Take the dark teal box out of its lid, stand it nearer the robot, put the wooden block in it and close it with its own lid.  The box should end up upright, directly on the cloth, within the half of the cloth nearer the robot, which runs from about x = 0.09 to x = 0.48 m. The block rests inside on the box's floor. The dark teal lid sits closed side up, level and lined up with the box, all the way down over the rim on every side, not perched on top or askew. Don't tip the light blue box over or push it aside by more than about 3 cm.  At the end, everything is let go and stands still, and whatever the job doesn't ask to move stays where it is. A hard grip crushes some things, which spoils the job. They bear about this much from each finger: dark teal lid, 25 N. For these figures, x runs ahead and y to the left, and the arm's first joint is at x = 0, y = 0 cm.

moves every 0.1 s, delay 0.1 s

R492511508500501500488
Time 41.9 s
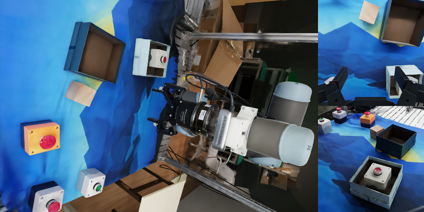C645 R601589197500600498472498404089

R483521515500503500488
R470537527501505500469
R460551537501507500469
R452560544501508500460
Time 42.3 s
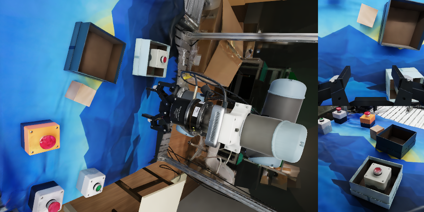C645 R596595201500600498470498405077

R447565548501508500461
R450561546501508500462
R455556542501507500469
R467540531501505500481
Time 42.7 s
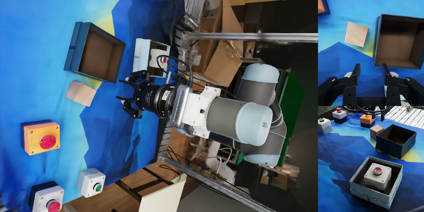C645 R584610212500600499463499407039

R479526521501503500488
R488514512
R494507507
R497503504
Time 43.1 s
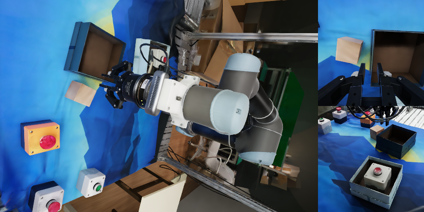C645 R579617216500600500461500408027

R498501502
hold
hold
hold
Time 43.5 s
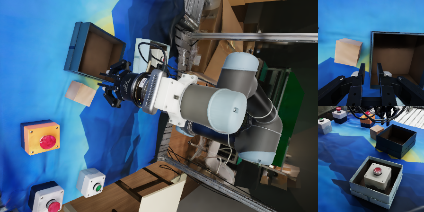C645 R578617217500600500461500408027

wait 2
R501510500500501500500
R502521501
R503532501500503500500
R504541501500503499500
R504537500
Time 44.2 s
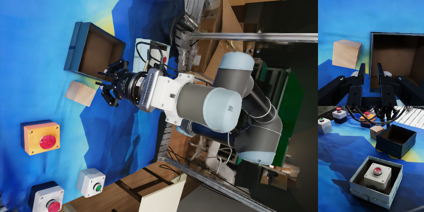C645 R578622217500600500460500409027

R503531500
R503522500
R502515499
R502510499500500500473
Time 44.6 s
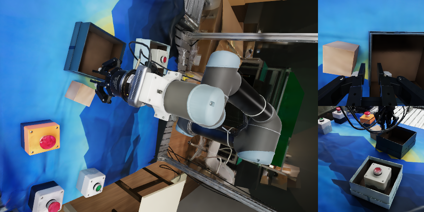C645 R579628217500600500458500409027

R501506499500500500473
R501504499500500500473
R501503500
R501502500499500500486
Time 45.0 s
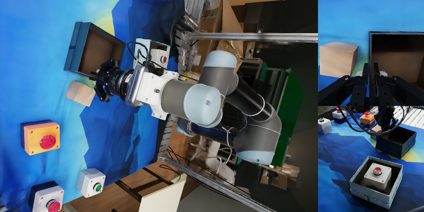C645 R579630217500600500458500409004

R501502499
hold
hold
hold
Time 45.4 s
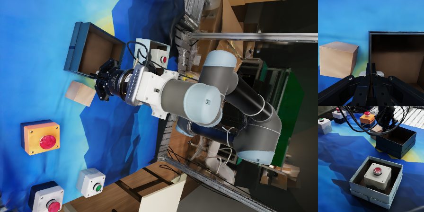C645 R579630217500600500458500409004

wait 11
R501489500
R501478499
R501463499
R500450500
R505438488
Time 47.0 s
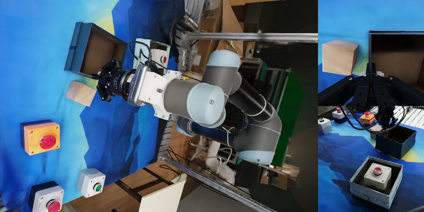C645 R579625217500600499458500409004

R512431475
R522445453
R531461433
R538478419
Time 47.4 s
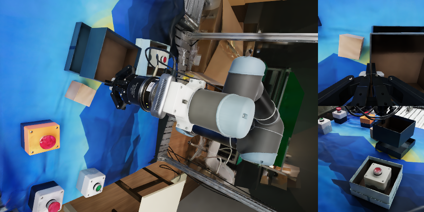C645 R583611210500600500458500409004

R544492410
R546499407
R547502405
R547503404
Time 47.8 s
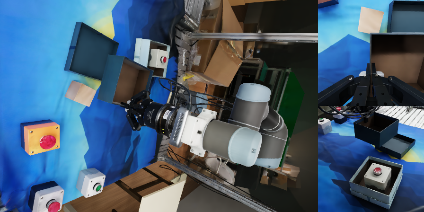C645 R593609189500600500458500409004

R547504404
R548504404
R548504404
R548506405
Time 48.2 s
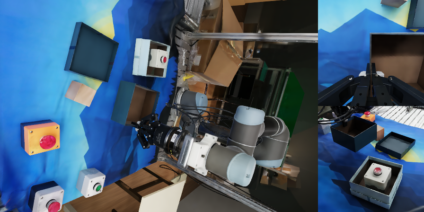C645 R604610166500600500458500409004

R548509405
R541521419
R534533433
R524545454
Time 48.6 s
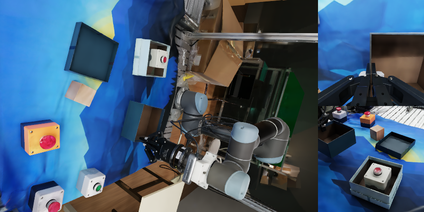C645 R615614145500600500458500409004

R515554471
R509548483
R505541491
R503529495
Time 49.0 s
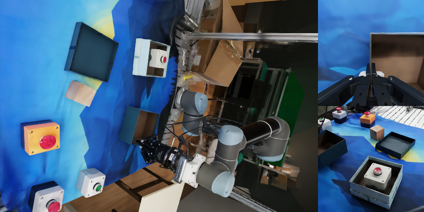C645 R618625138500600500458500409004

R502520498
R501511499501500500526
R501506499501500500526
R500503499500500500526
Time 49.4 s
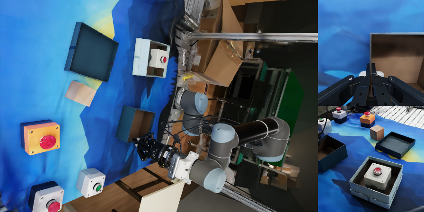C645 R619630138500600500458500409004

R500502499500500500526
R500501499500500500515
hold
hold
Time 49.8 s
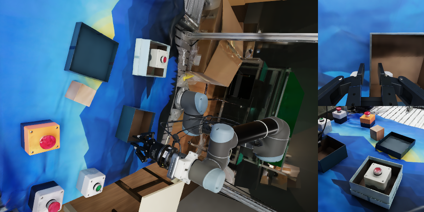C645 R619630137500600500458500409030

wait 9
R500485500500500500507
R500470500500500500507
R492451510500501500518
R484437520500502500518
R470447541500504500520
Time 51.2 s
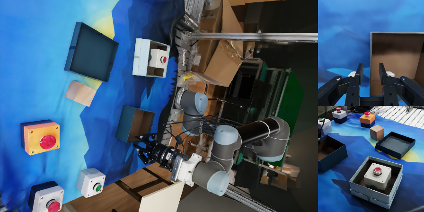C645 R618623138500600500458500409037

R458461557500505500518
R448477571500506500516
R442488579500507500514
R439494583500508500515
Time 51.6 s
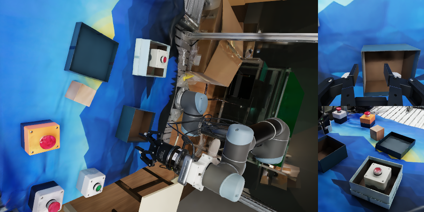C645 R608614152500600500454500411055

R438497585500508500513
R437499586500508500515
R437500586500508500514
R437500587500508500515
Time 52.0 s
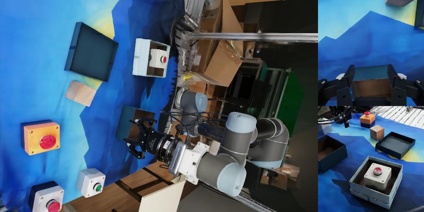C645 R593613172500600500448500414068

R437500587500508500514
R438505586500508500516
R439509585500508501514
R452523568500506501509
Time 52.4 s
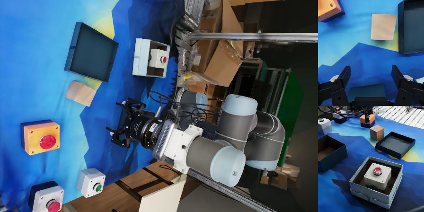C645 R577613192501600500443500418082

R464535550500504500507
R478532531
R487524518
R493515510
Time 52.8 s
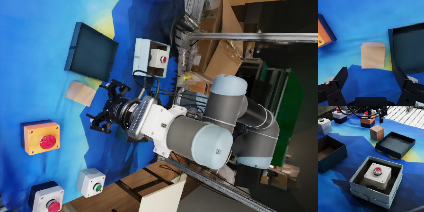C645 R569621203501600500440500420089

R497507506
R498503504
R499501503
R499501502
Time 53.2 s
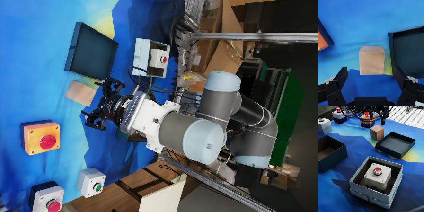C645 R568622204501600500440500420089

hold
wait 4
R501510499
R502520499
R503530498
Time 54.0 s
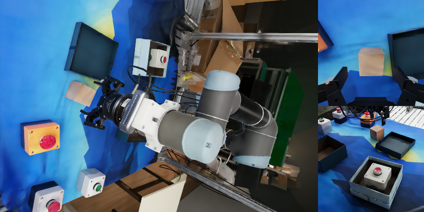C645 R568623205500600500440500420089

R504538497
R504534498
R503529498
R502520498
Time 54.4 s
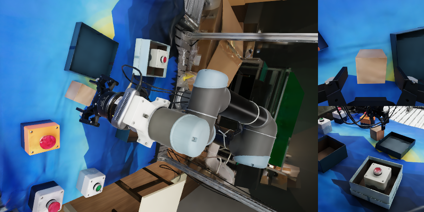C645 R569631204500600500440500420089

R502514499
R501509499500501500460
R501506499500501500460
R501504499500501500460
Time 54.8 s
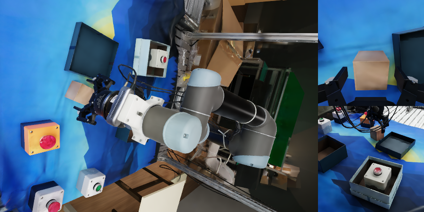C645 R569634204500600500440500420089

R501503499
R501502499500500500460
R501501499500500500460
R501500499500500500460
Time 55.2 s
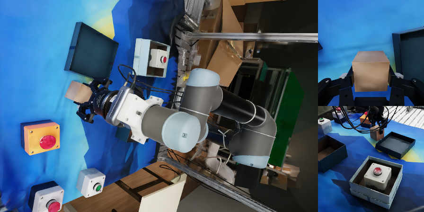C645 R569635204500600500439500421059

R501500499500500500460
R501500499500500500460
hold
hold
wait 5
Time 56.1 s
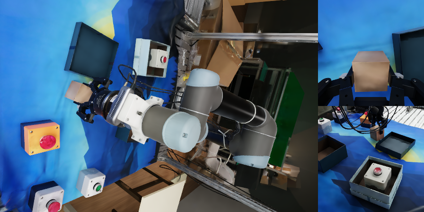C645 R569635204500600501439500421059

hold
R501485499
R501470499
R503445497
R503422496
R518418483500497500490
R532421470500496500490
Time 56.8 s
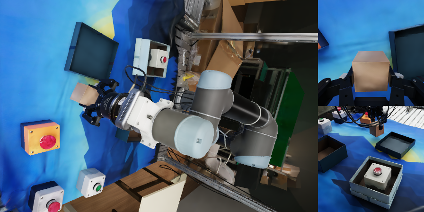C645 R570622203500600500439500421059

R549440455500494500490
R561458444500492500490
R570475436500491500490
R575485432500491500490
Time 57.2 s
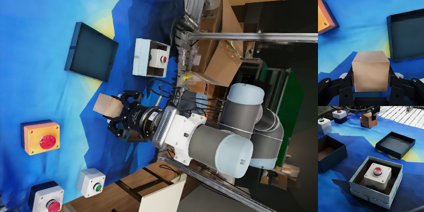C645 R582609193501600500443500418059

R577491431500491501490
R578493430500491501490
R578495430500491501490
R578495429500491500490
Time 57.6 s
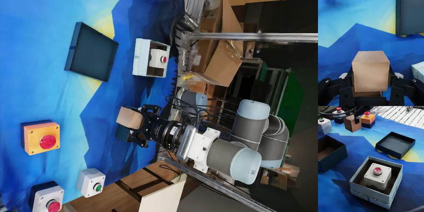C645 R600607176500600500449500414059

R577499430500491500490
R576502431500491500490
R564517443500492500490
R551531455500494500490
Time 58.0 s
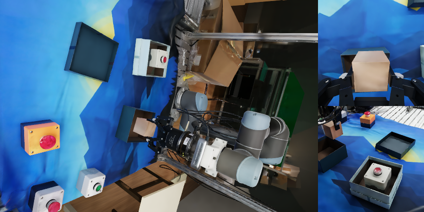C645 R619607160500600500455500411059

R533545471500496500490
R520555483
R510560491
R505562495
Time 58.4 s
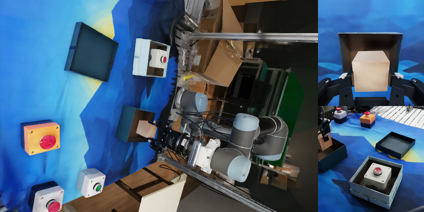C645 R626619153501600500458500409059

R502552497
R501542498
R501529499
R501519499
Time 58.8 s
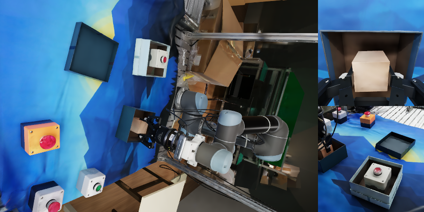C645 R627631153500600500458500409059

R500511499500500500514
R500505500500500500513
R500502500500500500513
R500500500500499500513
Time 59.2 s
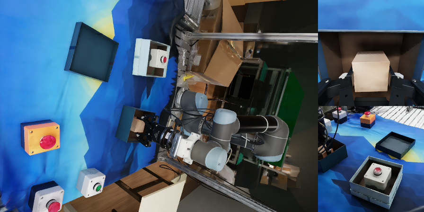C645 R627634153500600500458500409060

R500500500500499500512
hold
hold
hold
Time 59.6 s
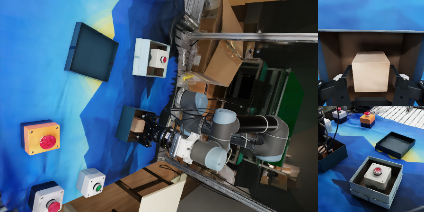C645 R627634153500600500458500409072

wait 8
R499484500
R500469500
R496446506
R492429511
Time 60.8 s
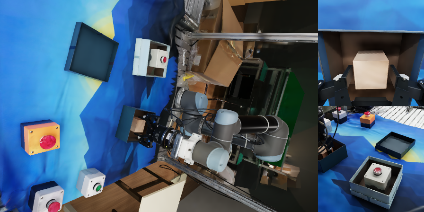C645 R627629153501600500458500409072

R477439532500500501491
R464455551500501501491
R452473567500501501485
R445488577500501500485
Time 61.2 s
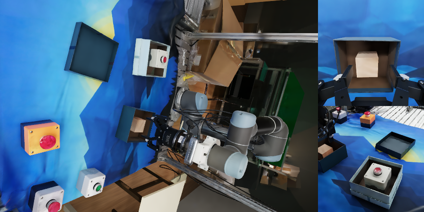C645 R621615161500600500458500409065

R440496583500500500486
R439500586500500500489
R438503588500500500488
R437504588500500500489
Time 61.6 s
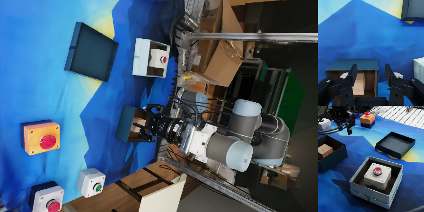C645 R606614180500600500458500409053

R437504588500501500488
R437504588499501500489
R442518583499501500488
R445532578499500500490
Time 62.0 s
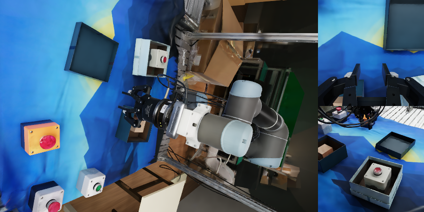C645 R591615201500600500457500410042

R460546558500500500494
R472555540500500500495
R484545523
R492532512
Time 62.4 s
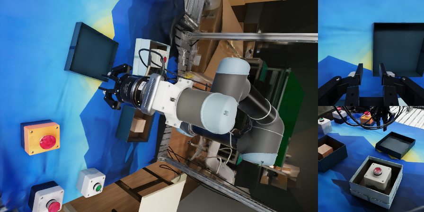C645 R581625214499600500457500410036

R498520505
R500512503
R501506501
R501502500
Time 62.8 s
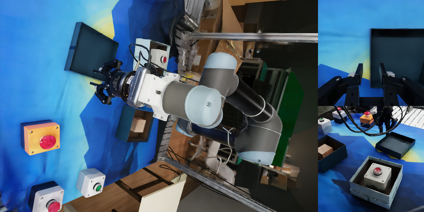C645 R580630216500600500457500410036

hold
R501497499
R501496499
R501496499
R500496500
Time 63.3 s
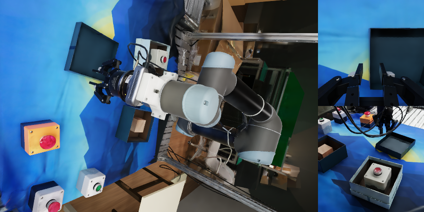C645 R580631216500600500457500410036

R499496500
R499497500
R498498501
hold
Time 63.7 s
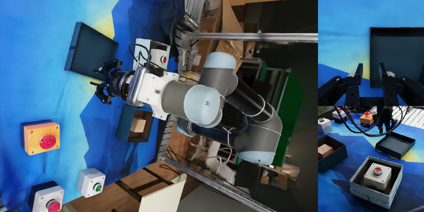C645 R581630216500600500457500410036

hold
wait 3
R500511500
R500521500
R501529499
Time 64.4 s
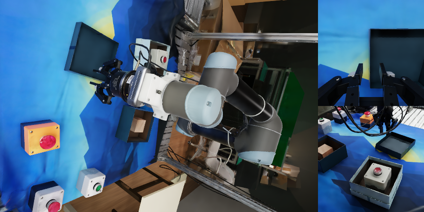C645 R580630216499600500457500410036

R501534499
R501530499
R501524499
R502518499
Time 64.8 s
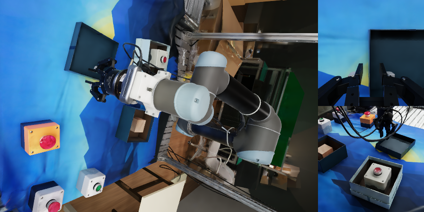C645 R580637216499600500457500410036

R502512499
R502508499500499499467
R502506499500499499467
R502504499500499499467
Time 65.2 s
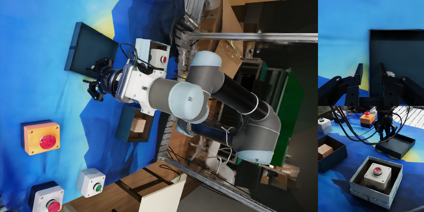C645 R580640216500600500457500410036

R501503498
R501503498499500500480
R501502498499500500495
R501502499
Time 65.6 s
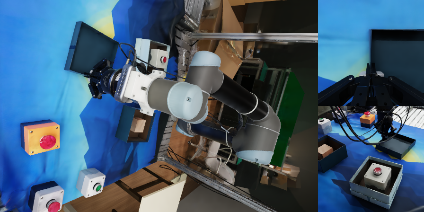C645 R580640216500600501458500409004

R501502499
R501502499
R501501499
R501501499
R501501499
R501501499
R501501499
R501501499
R501501499
R501501499
R501501499
R501501499
R501501499
R501501499
R501486499
R501470499
R502444499
R500420500
R507416483
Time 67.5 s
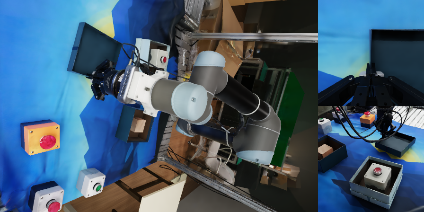C645 R580633216500600499458500409004

R514419466
R524440443
R531460425
R536477414
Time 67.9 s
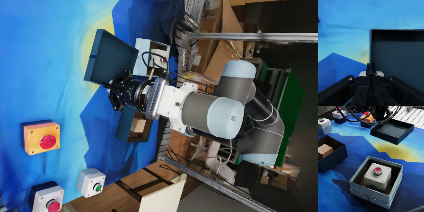C645 R583617209500600500458500409004

R540489407
R542494404
R542497403
R543498402
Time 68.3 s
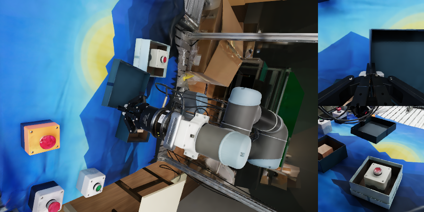C645 R594613184500600499458500409004

R543498402
R543499402
R543499402
R543499402
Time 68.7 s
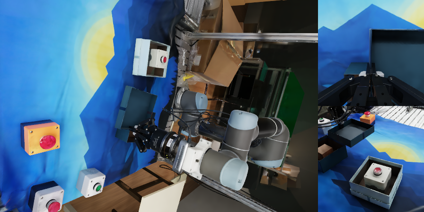C645 R604613160500600500458500409004

R543499402
R537509415
R532520428
R522524451
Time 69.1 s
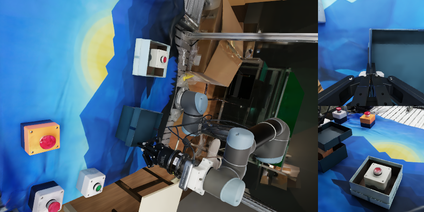C645 R613615138500600500458500409004

R514525469
R508519483
R504514492
R502508496
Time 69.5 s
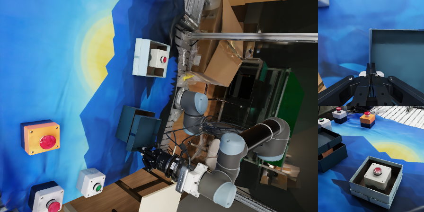C645 R617620131500600500458500409004

R501504499
hold
hold
hold
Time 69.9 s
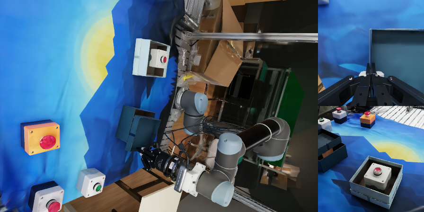C645 R617621130500600500458500409004

hold
R500500500500500500524
R500500500500500500524
R500500500500500500524
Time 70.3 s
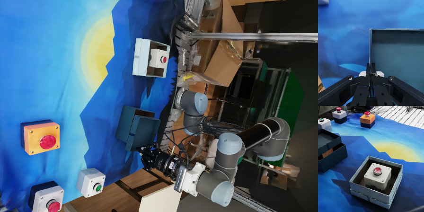C645 R617622130500600500458500409004

R500500500500500500524
R500499500500500500512
hold
hold
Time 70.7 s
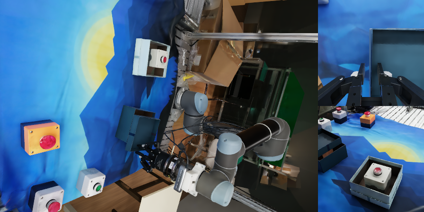C645 R617622130500600500458500409028

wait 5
R499486500
R500472500
R498465497505500498500
R497462494509500496500
R495469490520500491510
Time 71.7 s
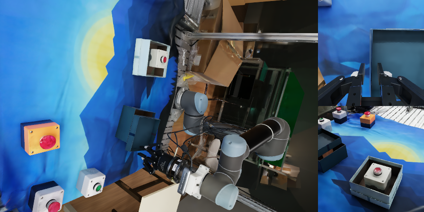C645 R617615130501600502458502409028

R494478486529500486510
R492486483537500482515
R491492481542500480515
R491497482545500479512
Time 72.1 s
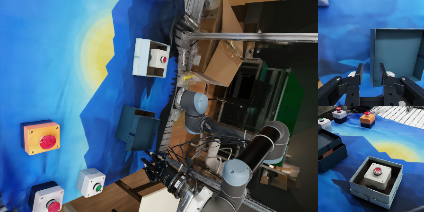C645 R616610127513596525459529413038

R492502484546499479510
R493506488547499479509
R495510492547499479508
R496513496547499479507
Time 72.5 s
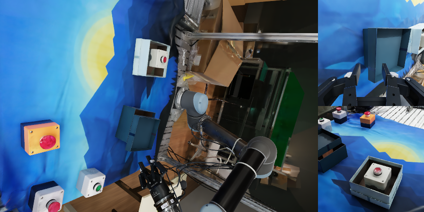C645 R614611123529575559468566432048

R498516498547499479506
R498518500546499478507
R499519501546499478506
R500518503541499480506
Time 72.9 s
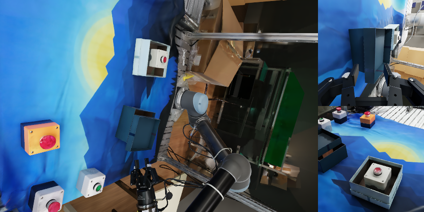C645 R614614123539546580480589459053

R501516504537499482505
R502514507530499486500
R503513510524499488500
R503509508516499492500
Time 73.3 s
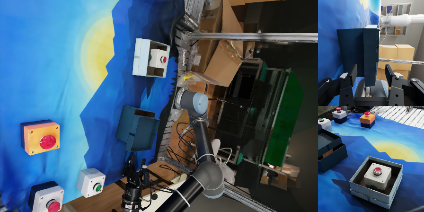C645 R615618125543510590496600491059

R502507506510499495500
R501504504506499497500
R501503502503500499500
R500502502
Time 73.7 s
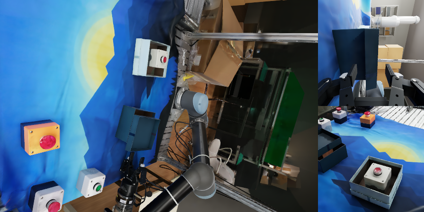C645 R615619126542500591500600500059

hold
hold
hold
hold
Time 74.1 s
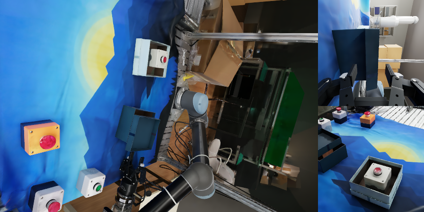C645 R615620126543500590500600500059

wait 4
R504500505
R508500510
R511499514
R513498517
R511498516
R509498514
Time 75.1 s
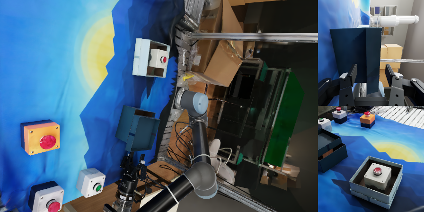C645 R618620130543500590500600500059

R506498510500500500473
R504498506500500500473
R502499503500500500473
R501499502
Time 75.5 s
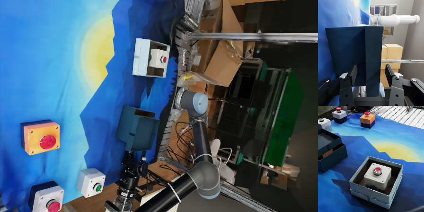C645 R619620132543500590500600500046

R500499501500499500486
hold
hold
hold
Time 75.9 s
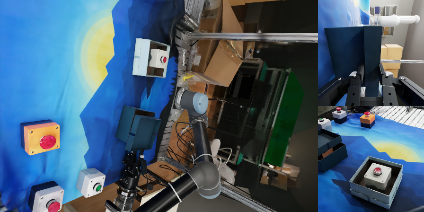C645 R619620132542500591500600500032

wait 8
R501488500499501499500
R501476501498500498500
R506461506490500484500
R510450511481499471500
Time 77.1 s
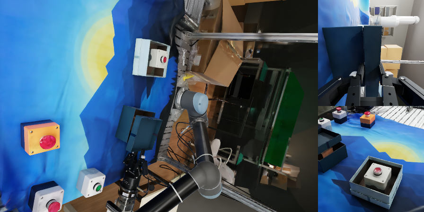C645 R619616132542500591502600499032

R513447515475499461500
R515448517471498455500
R513456516468496448500
R511465514465494443500
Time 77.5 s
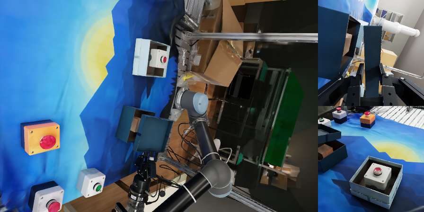C645 R622604135542505591534592479032

R509472512463493439500
R508477511462492436500
R507481511461491435500
R507483511461490434500
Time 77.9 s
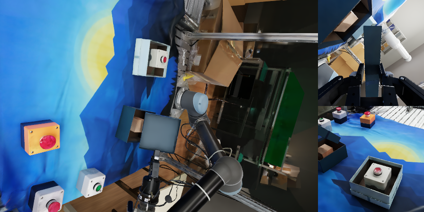C645 R624597138541512590574553459032

R505488512461489434500
R503492513462488434500
R500498514462486434500
R498502516462485434500
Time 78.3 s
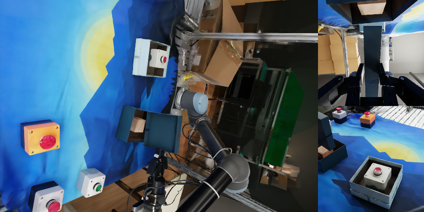C645 R625595140541518589591492460032

R496506516462484435500
R496508516462483435500
R495511513464484437500
R494514510466484440500
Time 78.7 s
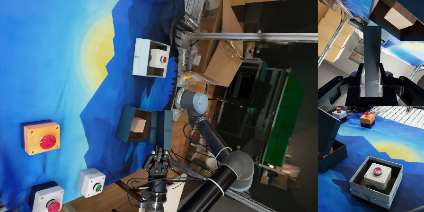C645 R624596144541524588574435483032

R493519505468484443500
R492522500470485446500
R491525497471485448500
R491528494472485449500
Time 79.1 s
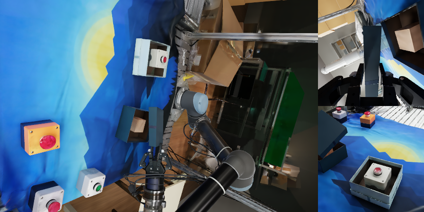C645 R623600145541527587536408512032

R493522495478489461500
R495516496485492474500
R497509498492496485500
R498505499496498493500
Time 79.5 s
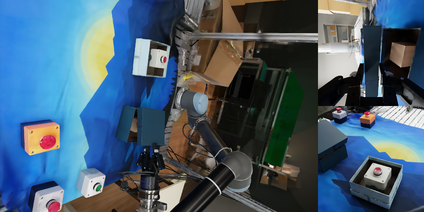C645 R621605143542529586507405529032

R499503500498499496500
R499502500
hold
hold
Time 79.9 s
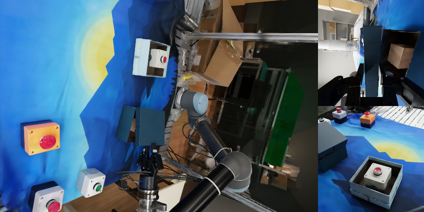C645 R621605143542529586501405532032

hold
hold
hold
hold
R501506500
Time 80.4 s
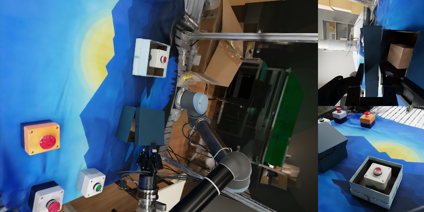C645 R621606143542529586501405532032

R502512500
R503515498
R504516496
R505512493
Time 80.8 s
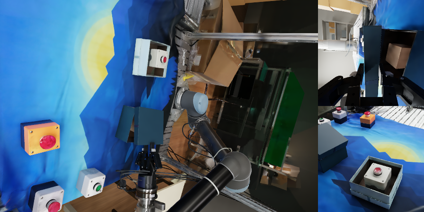C645 R621608143542529586502405532032

R506509490
R506507489501500501500
R506506489501501502500
R505508490503502505500
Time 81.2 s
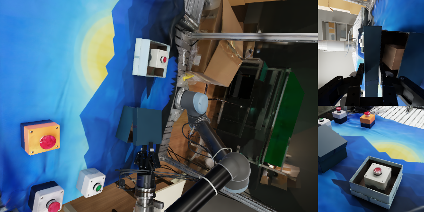C645 R622610141542529586502405531032

R503509492503503507500
R502511494504503509500
R501512495503503509500
R501513497502502507500
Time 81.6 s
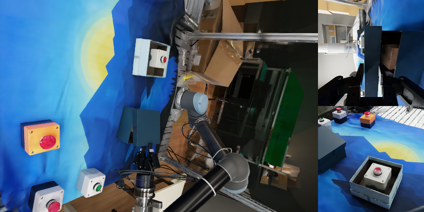C645 R622612139543530586509405529032

R501514498501501505500
R501511499
R501507499
R501504499
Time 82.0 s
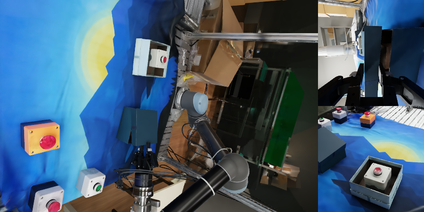C645 R623615139542531585514405528032

R501502499
hold
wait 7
R500500500500500500507
R500500500500500500507
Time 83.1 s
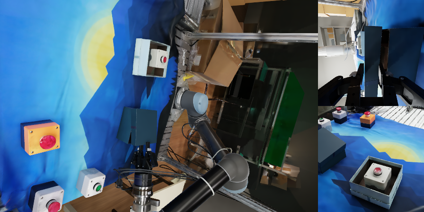C645 R623616139542531585513405528032

R500500500500500500507
R500500500500500500507
hold
hold
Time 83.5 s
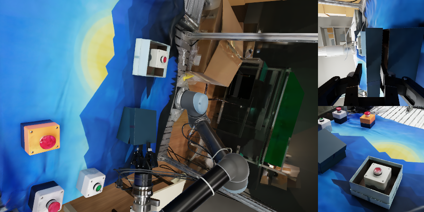C645 R623616139542531585513405528039

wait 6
R498498496
R496497492
R493494486
R490493482
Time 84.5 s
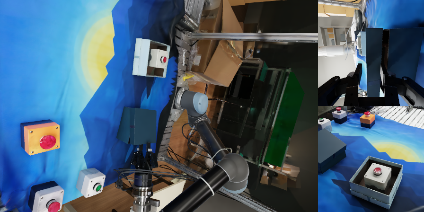C645 R622615138542531585513405528039

R489484484492500504495
R489477488484500508495
R491470494476500512491
R492464499471500515491
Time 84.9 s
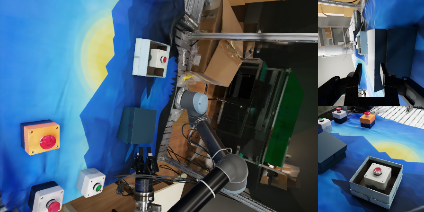C645 R620612134541539583517408535036

R495471502476500512495
R496479502483500509500
R498487502490500505500
R499493501495500503500
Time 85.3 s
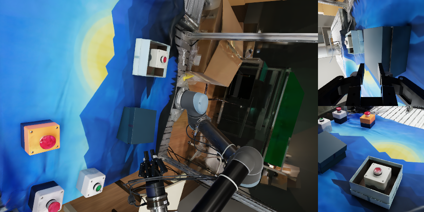C645 R619606134536557574525418551030

R499496501
R500497501
hold
hold
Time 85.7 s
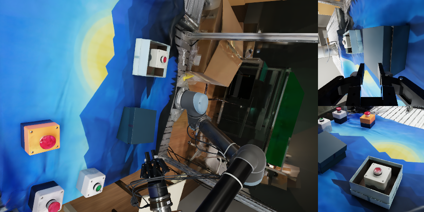C645 R619605134536559572526419553030

hold
hold
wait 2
R506503511495512506496
R512506522488525513500
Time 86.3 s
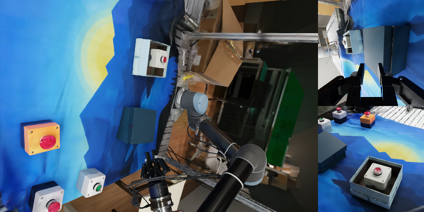C645 R619604135536559572526419553030

R519508533482538520491
R523509541477547525491
R525510545474552527490
R526510548473555529490
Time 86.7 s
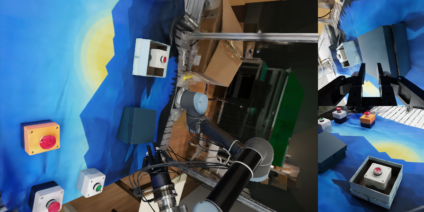C645 R624606143545575548556434551023

R525510549472556530490
R525510549472557531491
R524509550472557531490
R523509550472557531491
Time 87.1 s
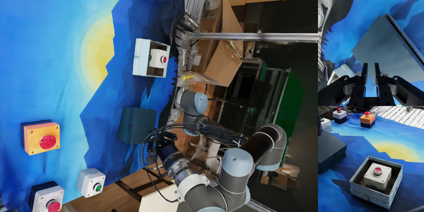C645 R630609155537592508588462528014

R522509550473557531490
R521509550473557531490
R518513545471553529491
R516518541468549528492
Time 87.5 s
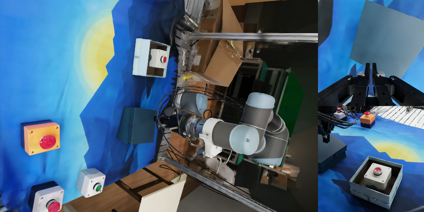C645 R636611166513596477599485494006

R511527531462536525500
R507534523457524524500
R503540514455514523500
R500544508454508522500
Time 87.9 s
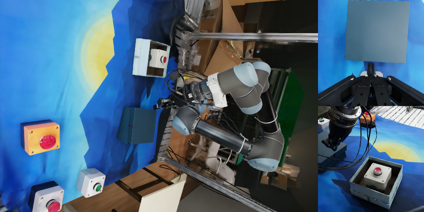C645 R640619174480581445593498463000

R496541499465505517500
R494537492477503512500
R492528488487502507500
R492521485494501504500
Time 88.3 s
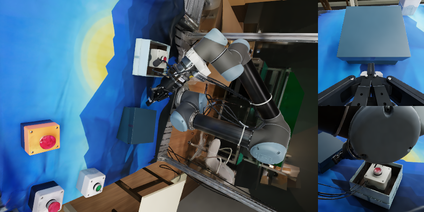C645 R639628174468560426592499460000

R492515485497500502500
R493510485
R495510488
R497511491
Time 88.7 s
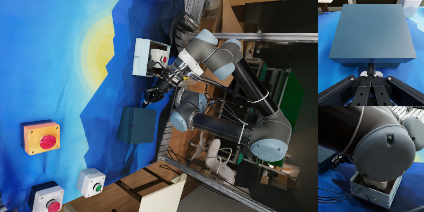C645 R637631171467558426591501459000

R500513492
R501514494
R500500500500500500500
R500500500
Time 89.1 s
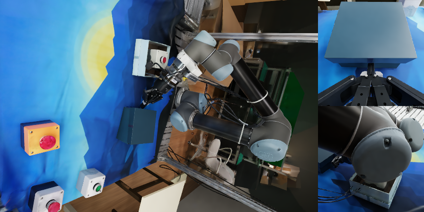C645 R636632171466558426591501459000

R501496502
R502492502
R503487502
R503488502
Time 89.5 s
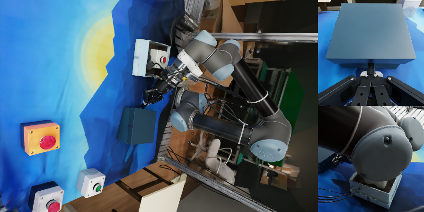C645 R636631171467558425591500459000

R501490502
R501493502
R500496501
R500498501
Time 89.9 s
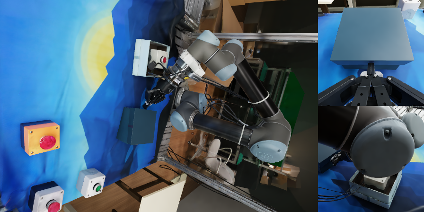C645 R637629171467558425591500459000

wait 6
R500503500503498499500
R499505500506497497500
R499507499509495496500
R498509498510494495500
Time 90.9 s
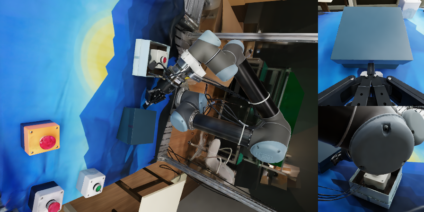C645 R637629171468560427592501461000

R498510498509495496500
R497512498507496497500
R497513497506497498500
R497514497505497498500
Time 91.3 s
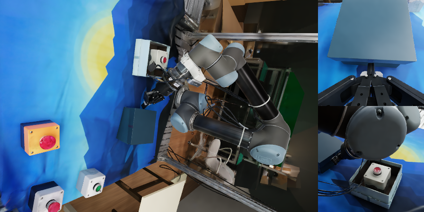C645 R636632171473567430594501465000

R498511496503498498500
R499508497
R500505497
R500503497
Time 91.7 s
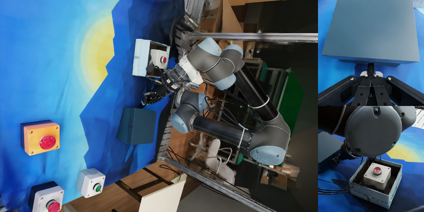C645 R636634171475569432594501466000

R501502497
R501502498
R501501498
hold
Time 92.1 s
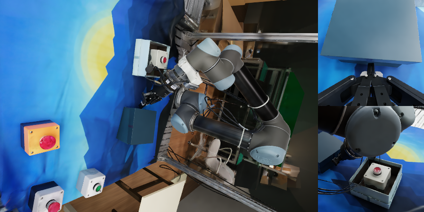C645 R636634170476569432594500466000

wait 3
R500501499
R500503497
R499503495
R498503494
R498500495
R498496496
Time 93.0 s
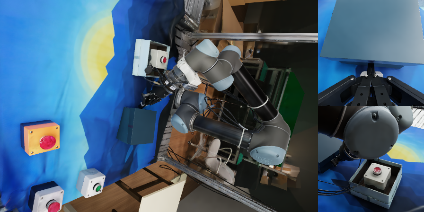C645 R636635169476569432594500466000

R498493498
R498491498
R498489499
R498488500
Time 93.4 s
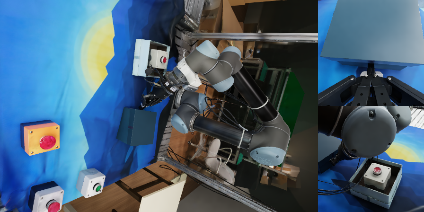C645 R636634168476569432594500466000

R498490501
R499493501
R499496501
R499497501
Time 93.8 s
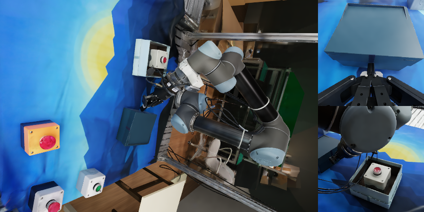C645 R636632168476569432594500466000

R499498501
R499498501
R499498501
R499499501
hold
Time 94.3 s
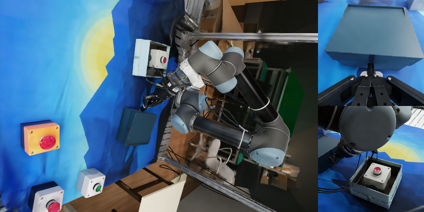C645 R636632168476569432594500466000

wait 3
R501502503
R503503507
R505498511
R507494514
R508482517
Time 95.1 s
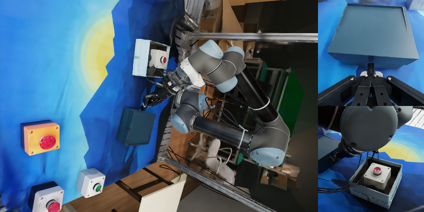C645 R636631170475569432594501466000

R509471518
R510453520
R510437521
R510433520
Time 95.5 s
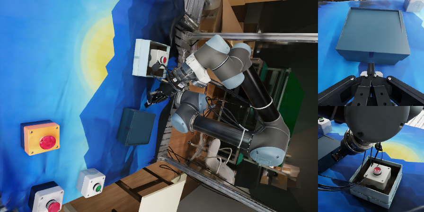C645 R638623174475569432594500466000

R510434518
R507451512
R505468508
R504482504
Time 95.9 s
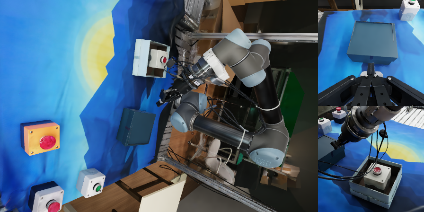C645 R639609178475569432594500466000

R502492502
R502496501
R501499501
hold
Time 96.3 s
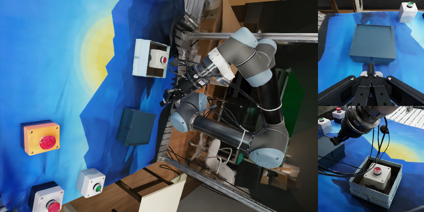C645 R640607179475569432594500466000

hold
hold
hold
R501496500500500500517
R501491501500500500517
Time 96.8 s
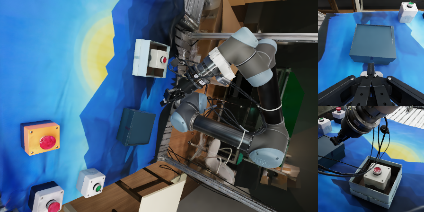C645 R640607179476569432594500466000

R501487502500500500535
R501484502500500500535
R501482503500500500540
R501481503500500500536
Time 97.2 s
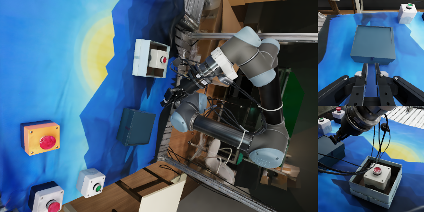C645 R640604179476569432594500466030

R501481503500500500540
R501481503500500500536
R501481503500500500540
R501481503500500500537
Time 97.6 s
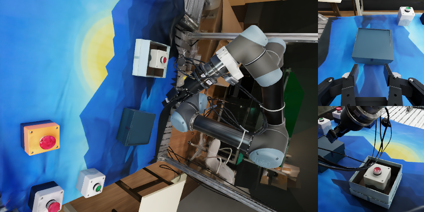C645 R641599180476569432594500466065

R501485502500500500524
R501490501500500500518
R500494500500500500507
R500497500
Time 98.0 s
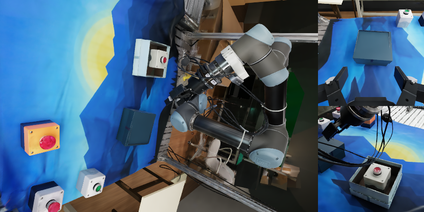C645 R641596181476569432594500466089

hold
hold
hold
hold
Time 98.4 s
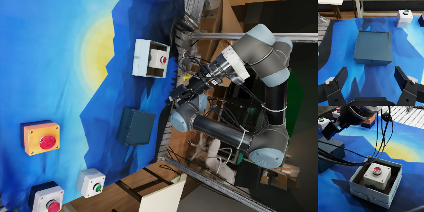C645 R641596181476569432594500466089

hold
hold
hold
hold
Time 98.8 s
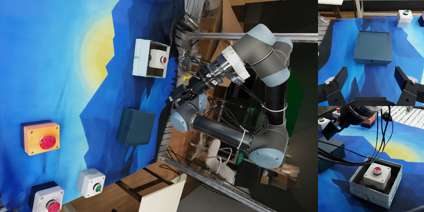C645 R641596181476569432594500466089

hold
hold
hold
hold
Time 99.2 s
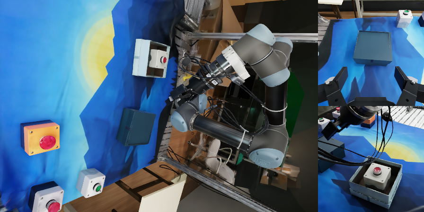C645 R641596181476569432594500466089

hold
hold
hold
hold
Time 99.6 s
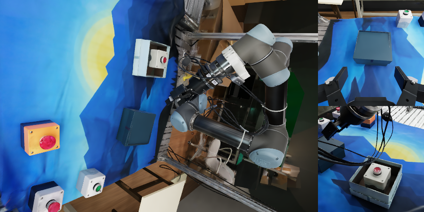C645 R641596181476569432594500466089

done
